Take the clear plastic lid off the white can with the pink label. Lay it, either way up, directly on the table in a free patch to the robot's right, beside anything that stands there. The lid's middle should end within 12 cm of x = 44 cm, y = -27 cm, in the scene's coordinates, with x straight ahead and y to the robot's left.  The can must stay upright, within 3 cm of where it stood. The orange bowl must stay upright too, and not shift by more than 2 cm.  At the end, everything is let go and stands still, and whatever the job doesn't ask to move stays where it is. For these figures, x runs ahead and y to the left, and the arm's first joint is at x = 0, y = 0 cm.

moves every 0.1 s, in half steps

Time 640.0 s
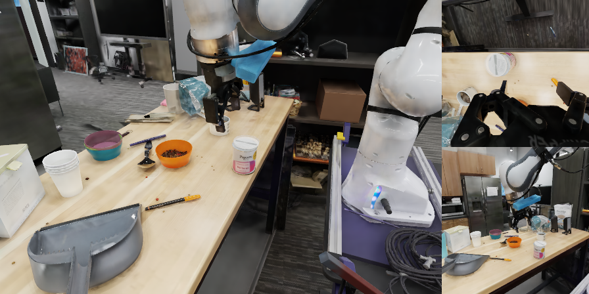C530 R505568399517596521458526413088e605457388

R508510515496498502460
R517520528491494507460
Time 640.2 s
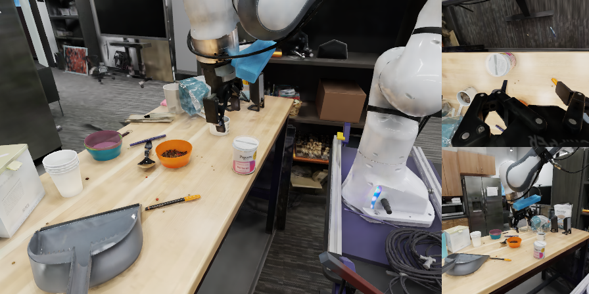C530 R505568400517597520458526413081e605457388

R536548563479488514460
R558570593470482521460
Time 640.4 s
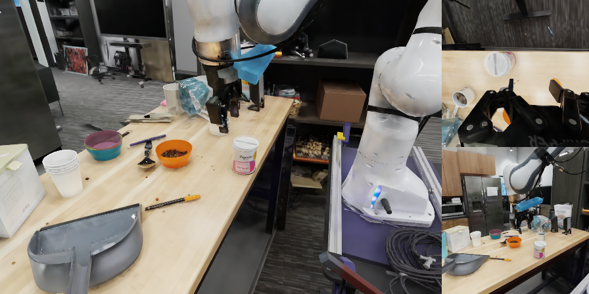C530 R506572403514598516460520411062e606457389

R568582600466480525468
R570584591469480527477
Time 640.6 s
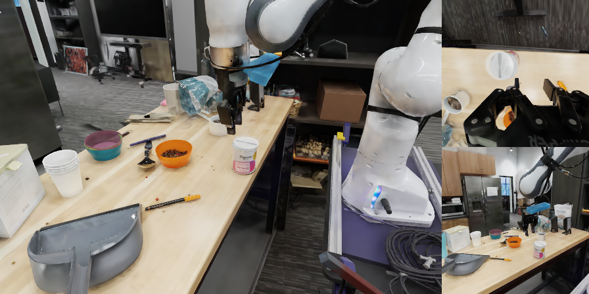C530 R510578412508599507463510408044e609457390

R555566563478486522486
R540550538487490515500
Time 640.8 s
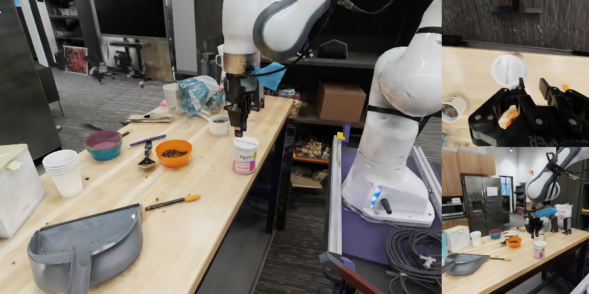C530 R514584417504600501465503406034e610457392

R522526516495494511500
R511510505499496506500
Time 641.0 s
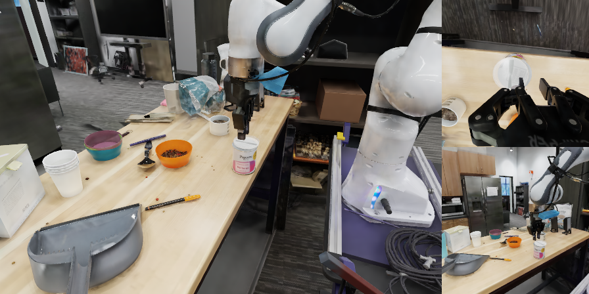C530 R515586418502600500466501406034e611457392

R506502501499496506500
R504498502
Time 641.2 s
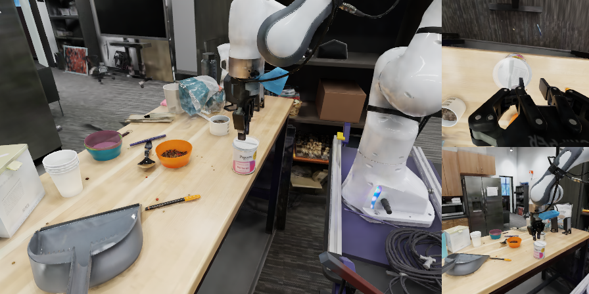C530 R515587418502600500466501406034e611457392

R504498502
R506498501
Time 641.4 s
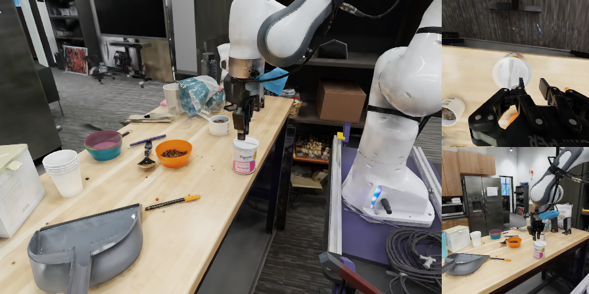C530 R515587418501600500467501406034e611457392

R506498501
R506498503
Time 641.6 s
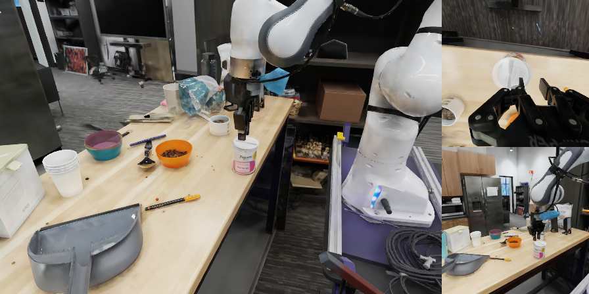C530 R516587418501600500468500405034e611457392

R504498504
R502498502
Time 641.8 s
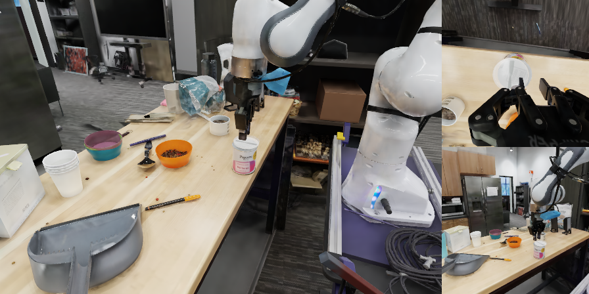C530 R516586418500600500468500405034e613457392

hold
hold
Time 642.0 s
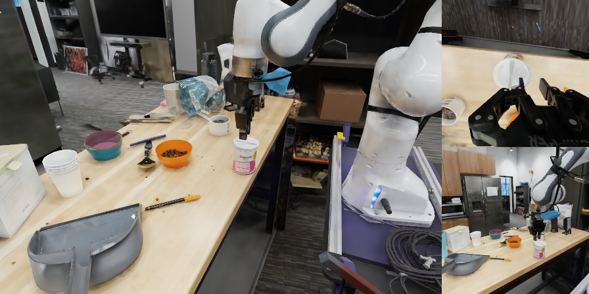C530 R516586418499600500468500405034e613457392

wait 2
R498508502
R496514502
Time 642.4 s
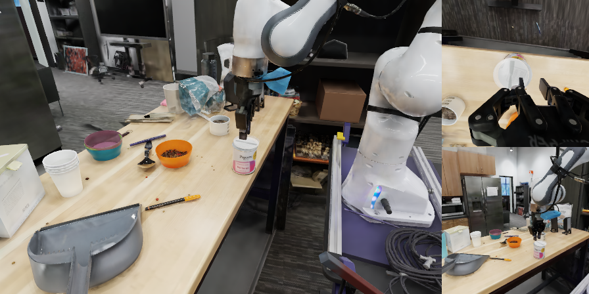C530 R516586418499600500468500405034e613457392

R496514502
R496518502
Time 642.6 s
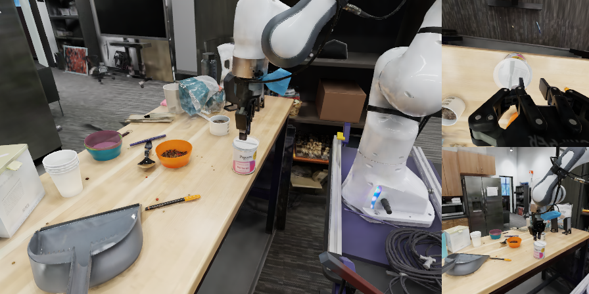C530 R516587418499600500468500405034e613457392

R494522503500502498500
R494520501
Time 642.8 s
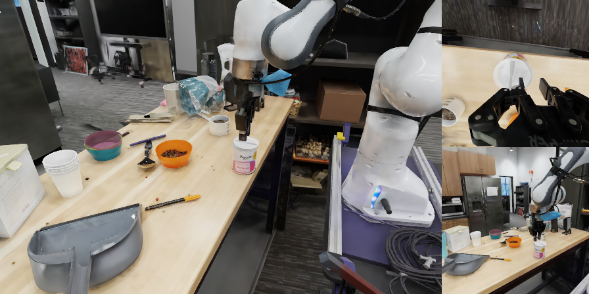C530 R516588419499600500468500405034e612457392

R494522501
R494524501
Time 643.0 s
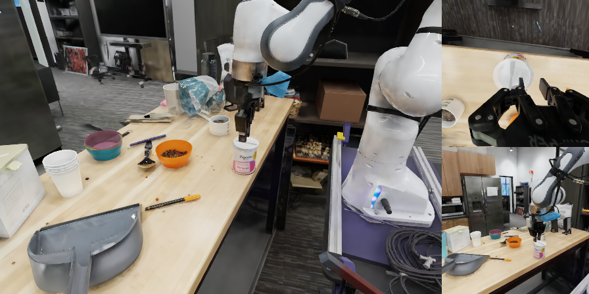C530 R516589419499600500467500405034e611457392

R494522501
R494522501
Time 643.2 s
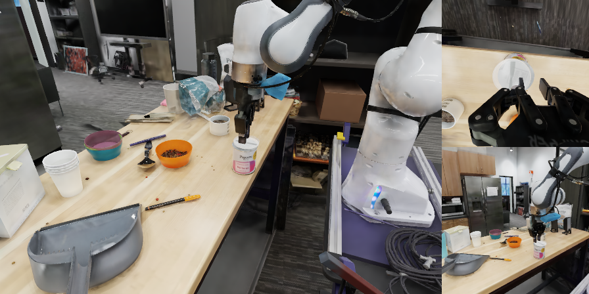C530 R516590419499600500467500405034e610457393

R494524501
R494520501
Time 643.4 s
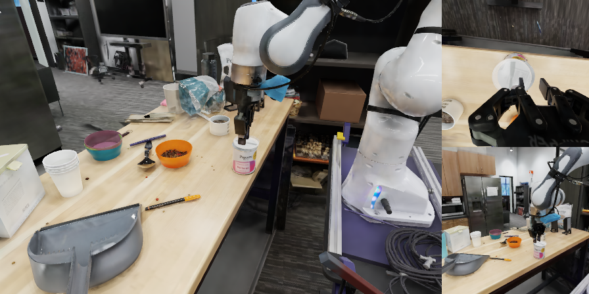C530 R516591419499600500467500406034e608457393

R494522501
R494524501502502496500
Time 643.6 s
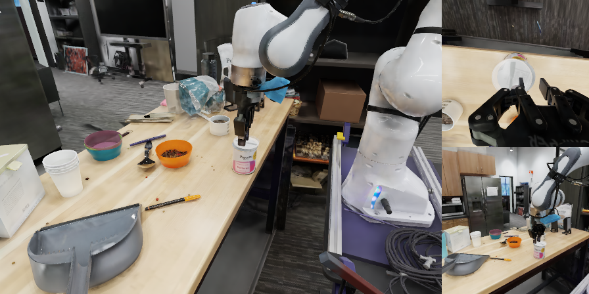C530 R516592419499600500467500406034e607457393

R494522501
R494522501
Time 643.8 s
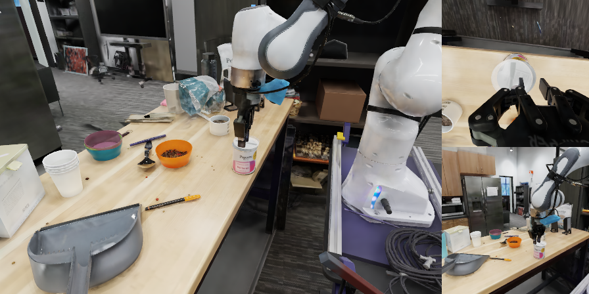C530 R516593419499600500467500406034e606457394

R494524501
R494520499
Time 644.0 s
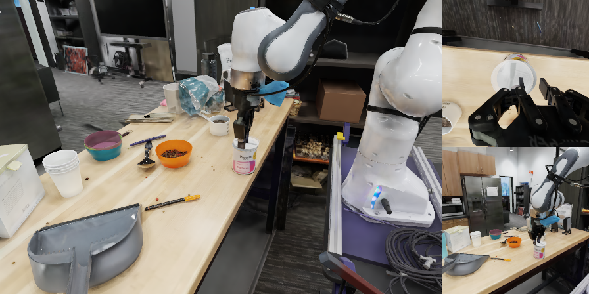C530 R516594419500600500467500406034e605456394

R494522499
R494522499
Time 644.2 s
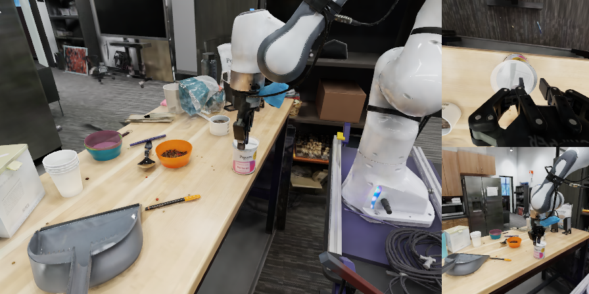C530 R515595419500600500467500406034e603456394

R494518499
R496522498
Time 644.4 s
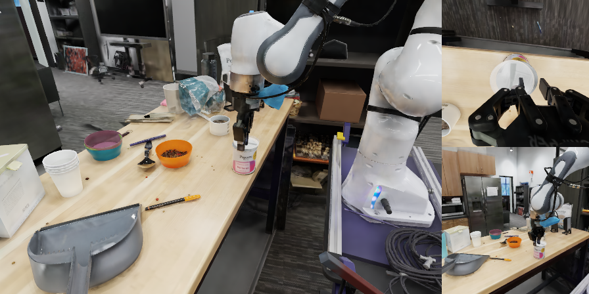C530 R515596419500600500467500406034e603456395

R496524498
R500500500500500500500
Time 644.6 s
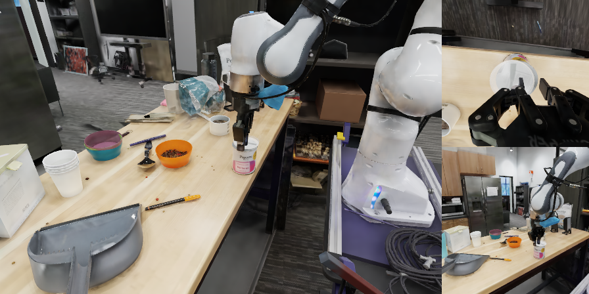C530 R515596419499600500467500406034e602456395

hold
hold
hold
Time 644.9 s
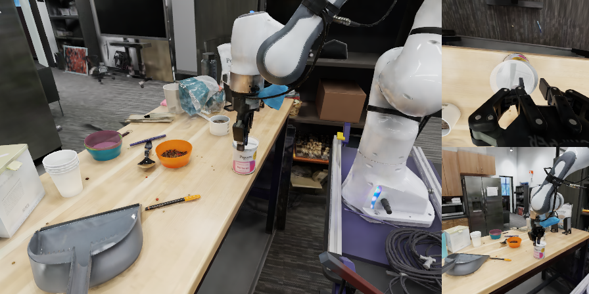C530 R515596419499600500467500406034e602456395

R500498500500500500465
R500496500500500500465
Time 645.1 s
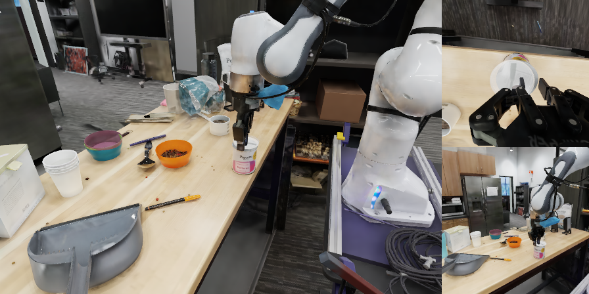C530 R515596419499600500467500406032e602456395

R500498500500500500468
R502498498500500498477
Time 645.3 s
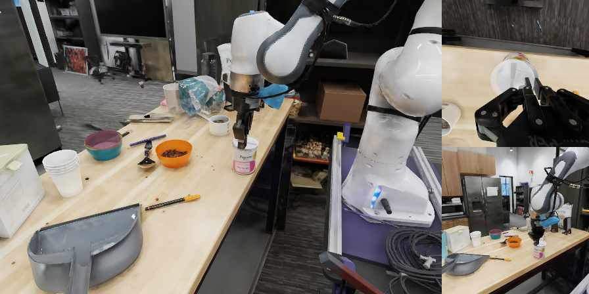C530 R515596420499600500467500406009e603456395

R502498498500500498486
R502498498500500498495
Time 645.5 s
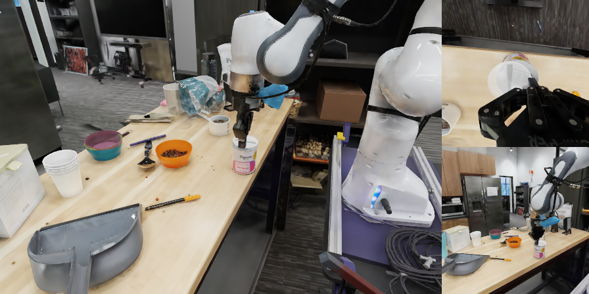C530 R515596420499600500467500406003e603456395

hold
hold
R502486498
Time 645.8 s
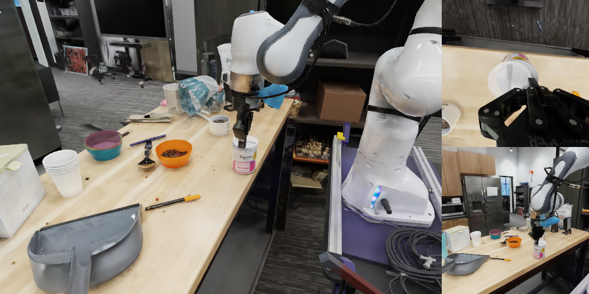C530 R515596420499600500467500406003e603456395

R502472498
R505440510
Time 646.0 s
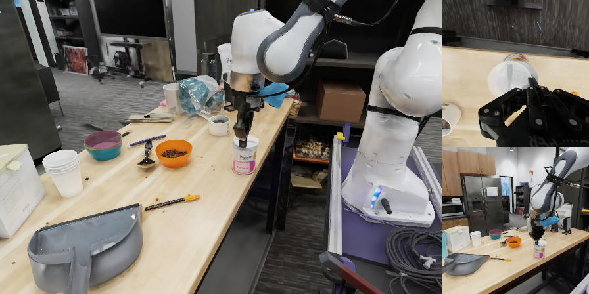C530 R516595419500600500467500406003e604456394

R506414521
R504426522
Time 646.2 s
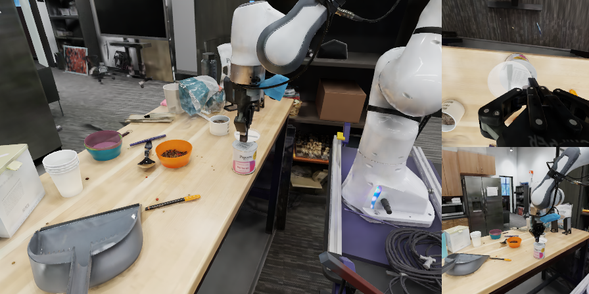C530 R516589420500600499466499406003e609457393

R504448518
R503474510
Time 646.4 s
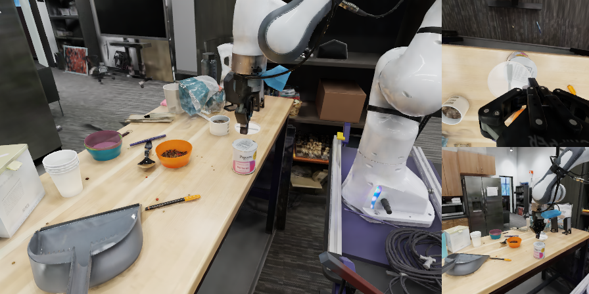C530 R516586421499600499466499406003e612457392

R503492506
R502500504
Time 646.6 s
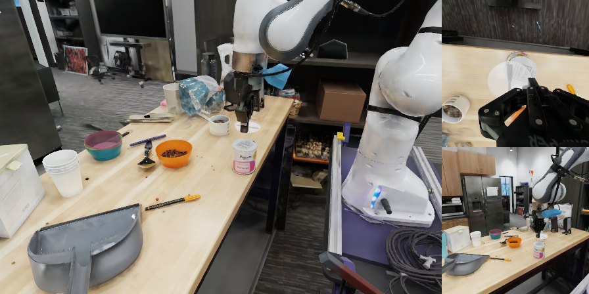C530 R516584422499600500466499406003e614457391

R502502504
R501502506
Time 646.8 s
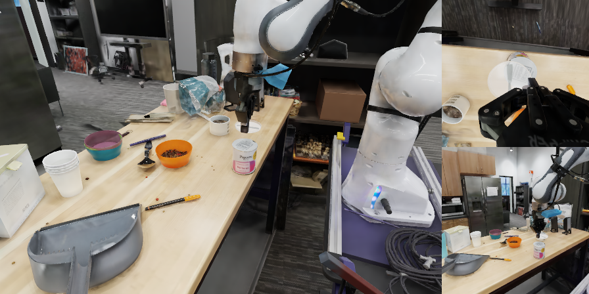C530 R516584422499600499466499406003e614457391

R501500506
R498500504
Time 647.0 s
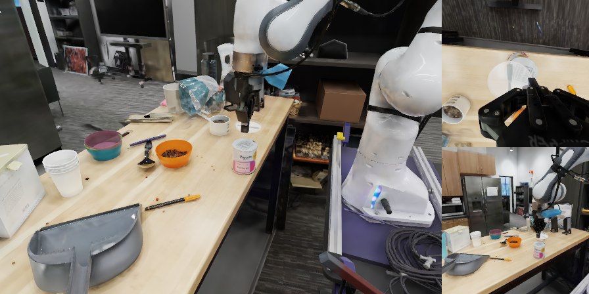C530 R517584422499600499466499406003e614457391

hold
hold
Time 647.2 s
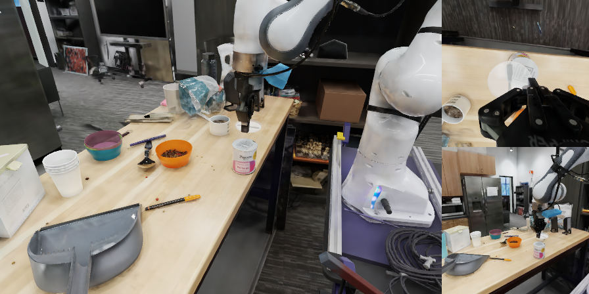C530 R517584422500600500467500406003e614457391

hold
hold
hold
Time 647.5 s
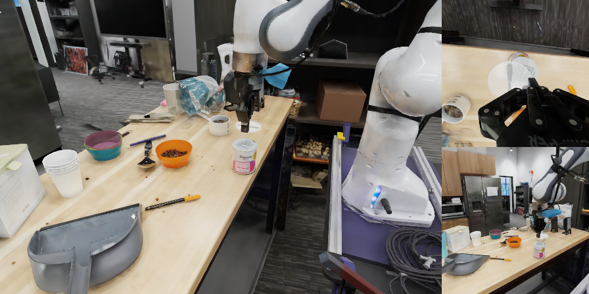C530 R517584422500600500467500406003e614457391

hold
hold
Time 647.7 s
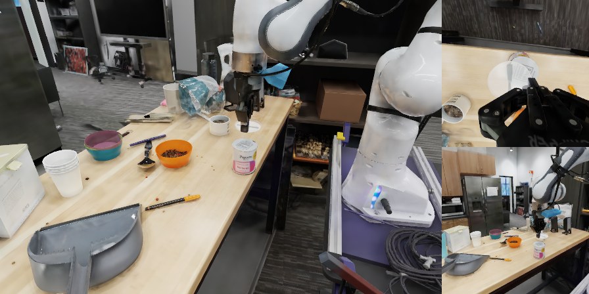C530 R516584422500600500467500406003e613457391

hold
hold
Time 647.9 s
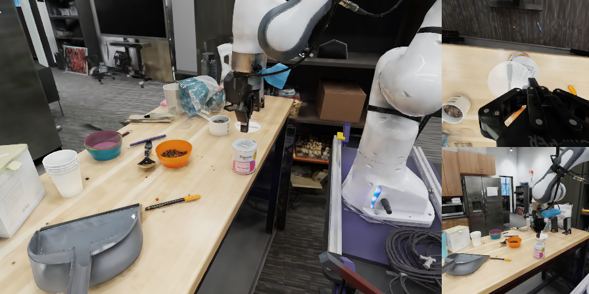C530 R516584422500600500467500406003e613457392

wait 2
R512502515500498502497
R522502534500494502497
R542506576500488502497
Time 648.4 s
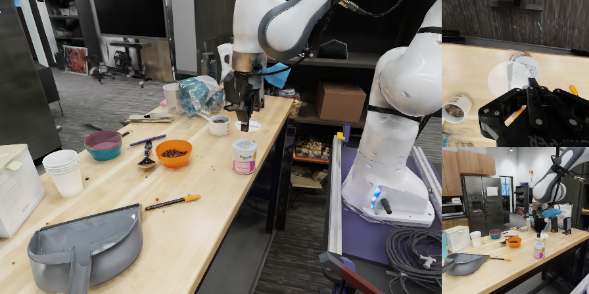C530 R517585425500600500468500405003e613457392

R558512613500484500497
R559518645500480502497
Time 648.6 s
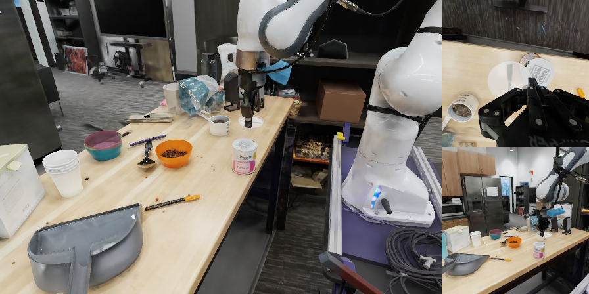C530 R521585434500600500472500404003e613457393

R552526660500478502497
R529534668500476502497
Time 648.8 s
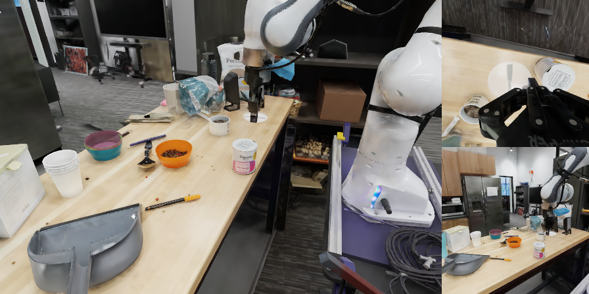C530 R525586442500600499475499403003e613457394

R507540674502474502497
R489550672502474500497
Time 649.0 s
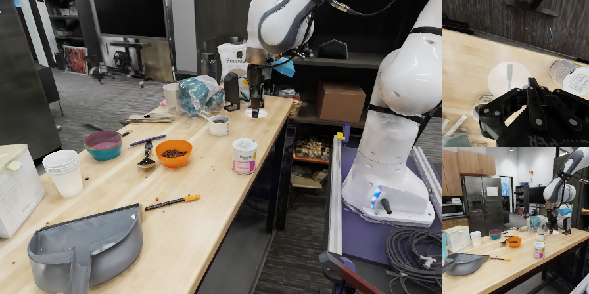C530 R528588457499600499482499402003e607457399

R479560669502476500497
R473574651502482500497
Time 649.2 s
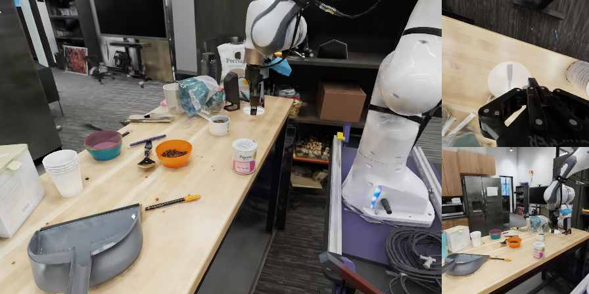C530 R527591469500600499488499401003e598457405

R471584636502486500497
R475594607502492500497
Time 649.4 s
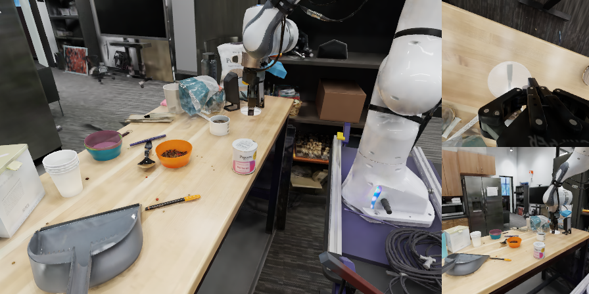C530 R526597478500600499491499400003e589459411

R479600587502494502497
R482596560
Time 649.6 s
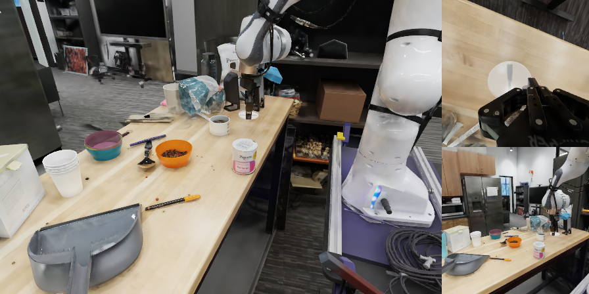C530 R525603484501600499492499400003e580462415

R486592542
R486576525
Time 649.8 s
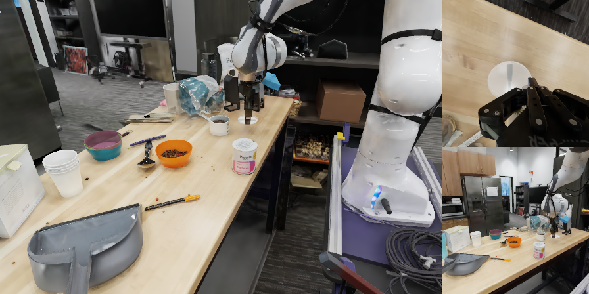C530 R525610487502600499493499400003e574465419

R485564514
R487546509
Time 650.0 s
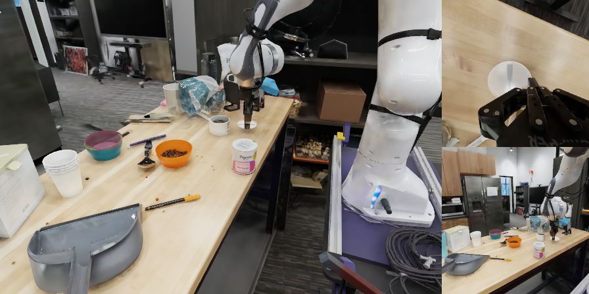C530 R525614487502600499493499400003e571467421

R488534505
R488520505503500506497
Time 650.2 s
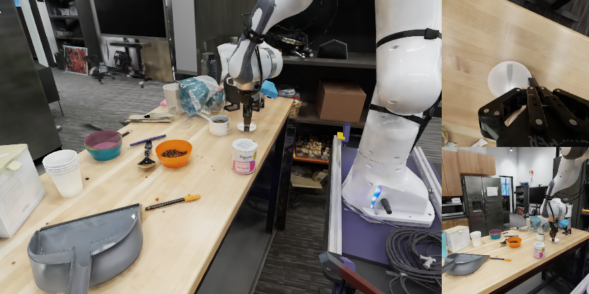C530 R525617488502600499493499400003e568468422

R490510505503500506497
R490504503503500506497
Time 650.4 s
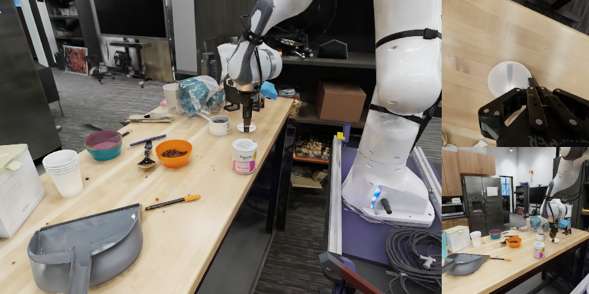C530 R525618488503600499493499400003e568469423

R490502503503500506497
R492502501503500506497
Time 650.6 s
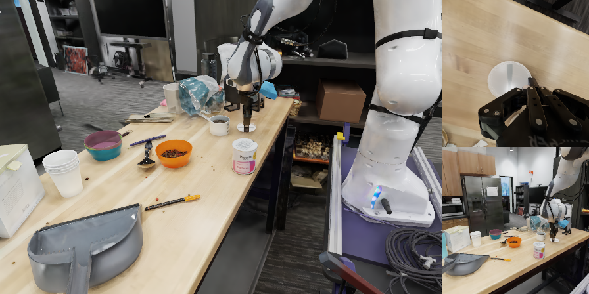C530 R524618488502600499493500400003e568469423

R492502501501500506497
R494502499
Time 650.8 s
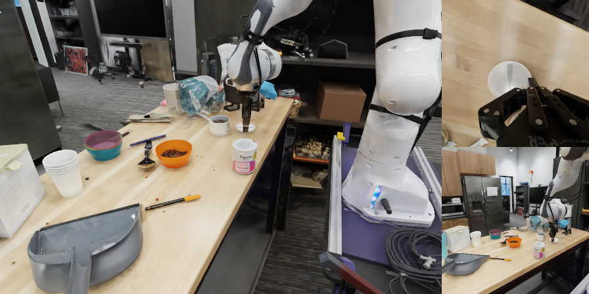C530 R524618488502600500493500400003e568469423

R498502500
hold
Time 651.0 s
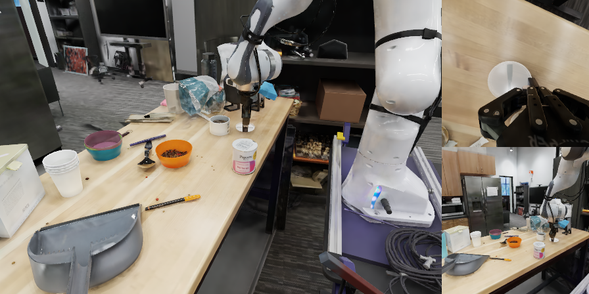C530 R523618488500600500493500400003e568469423

hold
hold
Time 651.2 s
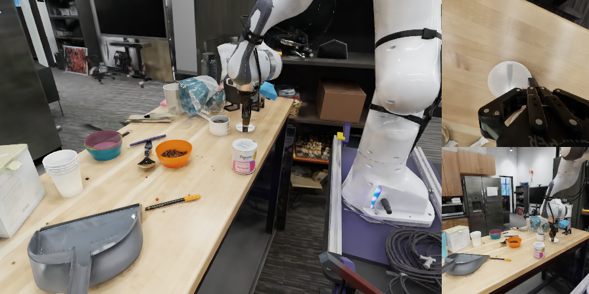C530 R523618488500600500493500400003e568469423

R502500496
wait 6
R500498500500500500519
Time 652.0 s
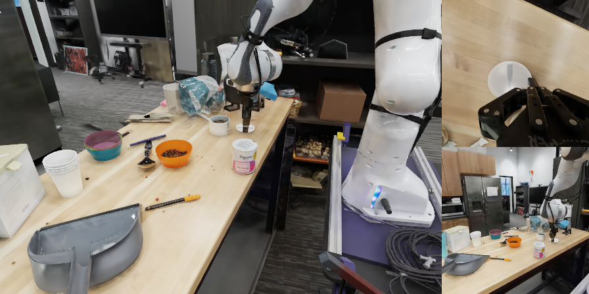C530 R524618488500600500493500400003e568469423

R500498500500500500519
R500496500500500500518
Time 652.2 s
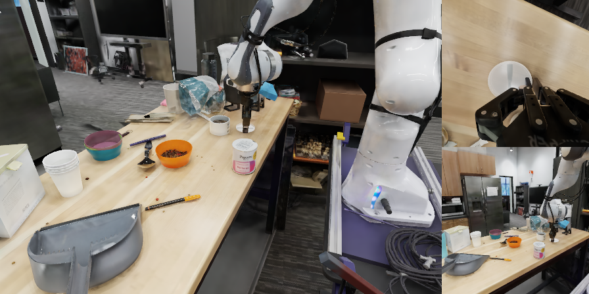C530 R524618488500600500493500400017e568469423

R500496500500500500509
R500482500
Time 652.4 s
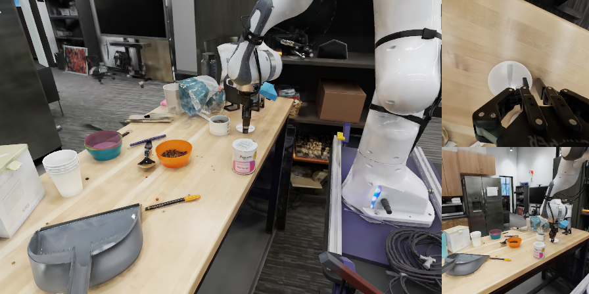C530 R524618488500600500493500400021e568469423

R500468500
R504436500
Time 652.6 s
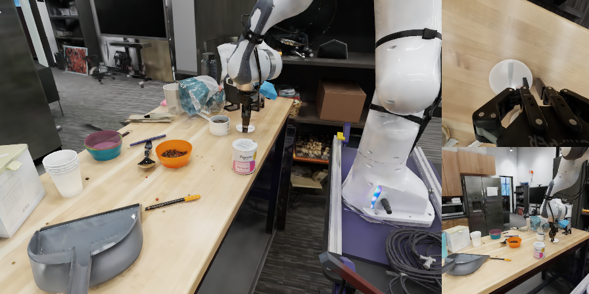C530 R523617489499600500494500400021e569468423

R510408497
R527388491
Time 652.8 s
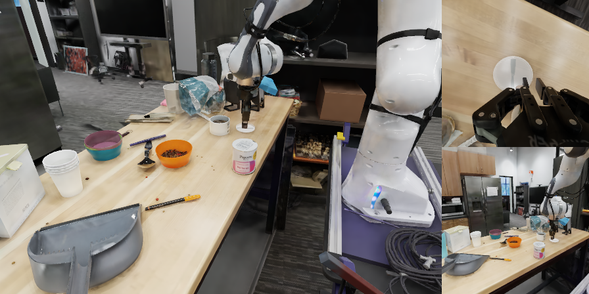C530 R523611490499600500495500400021e572466421

R541380488
R546400481
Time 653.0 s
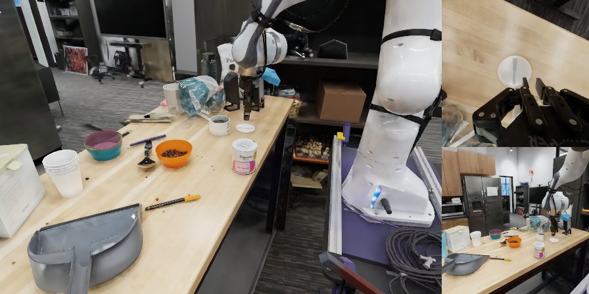C530 R525603490499600500495500400021e579463418

R546424479
R534456480500506496500
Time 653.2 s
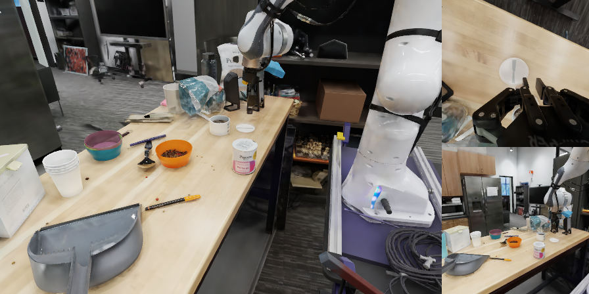C530 R527597489498600500495500400021e584460415

R524478483500504496500
R517492488499504494500
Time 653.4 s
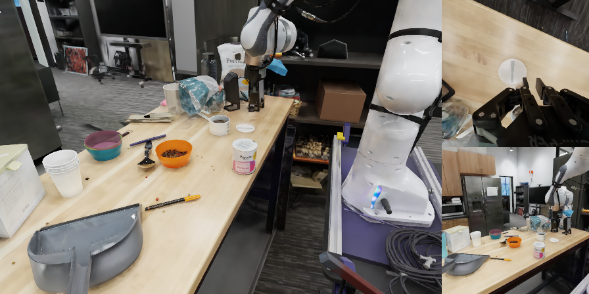C530 R528596488497600501495500400021e587460413

R513498493499504494500
R512498497499504494500
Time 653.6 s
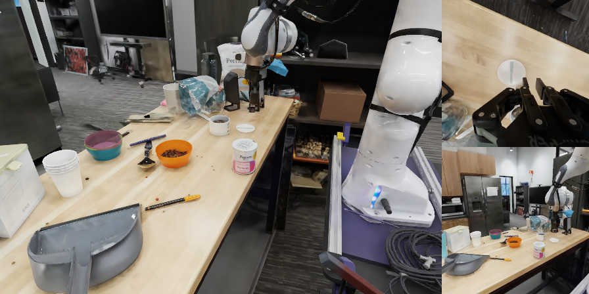C530 R529596488497600500495500400021e587460413

R510496499499504494500
R508496497
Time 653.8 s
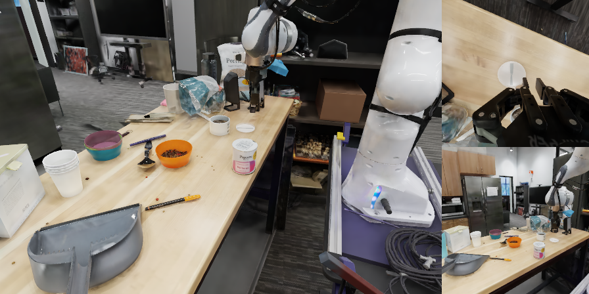C530 R529596488499600501494500400021e587460413

R504494498
R500494500
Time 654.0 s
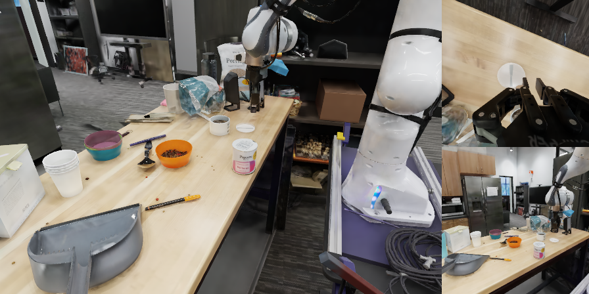C530 R530596488500600500493500400021e587459413

R498496500
hold
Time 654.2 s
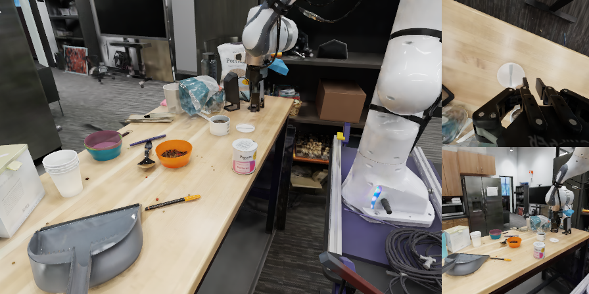C530 R530595487500600500493500400021e588459413

hold
hold
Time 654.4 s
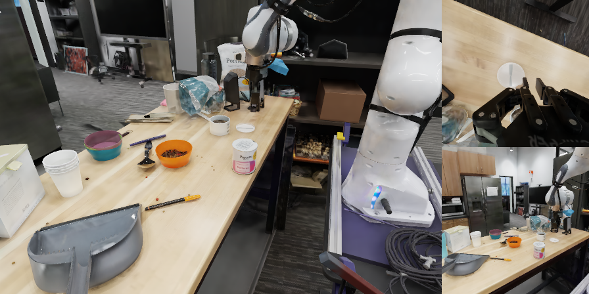C530 R530595487500600500493500400021e588459413

hold
hold
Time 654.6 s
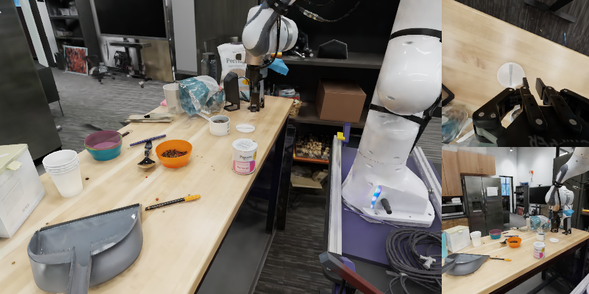C530 R530595487500600500493500400021e588459413

hold
hold
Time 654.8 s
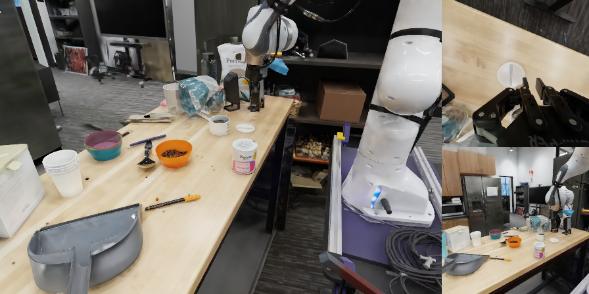C530 R530595487500600500493500400021e588459413

hold
hold
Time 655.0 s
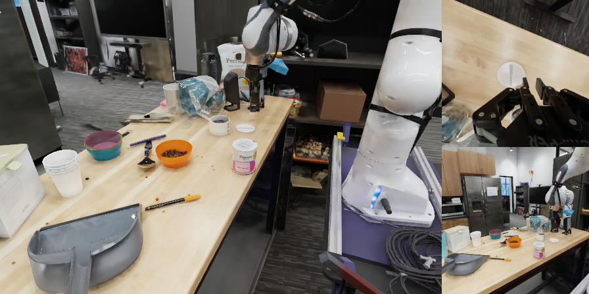C530 R530595488500600500493500400021e588459413

hold
hold
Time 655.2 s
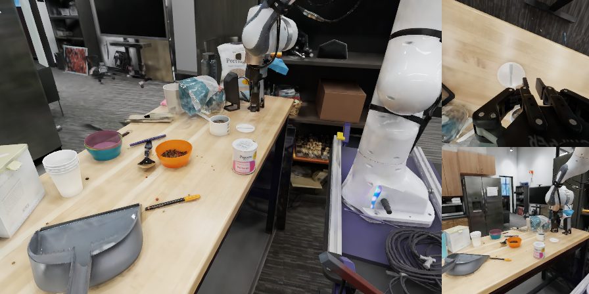C530 R530595488500600500493500400021e588459413

hold
hold
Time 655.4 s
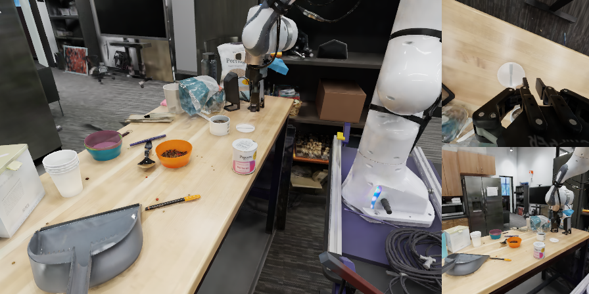C530 R530595488500600500493500400021e588459413

done
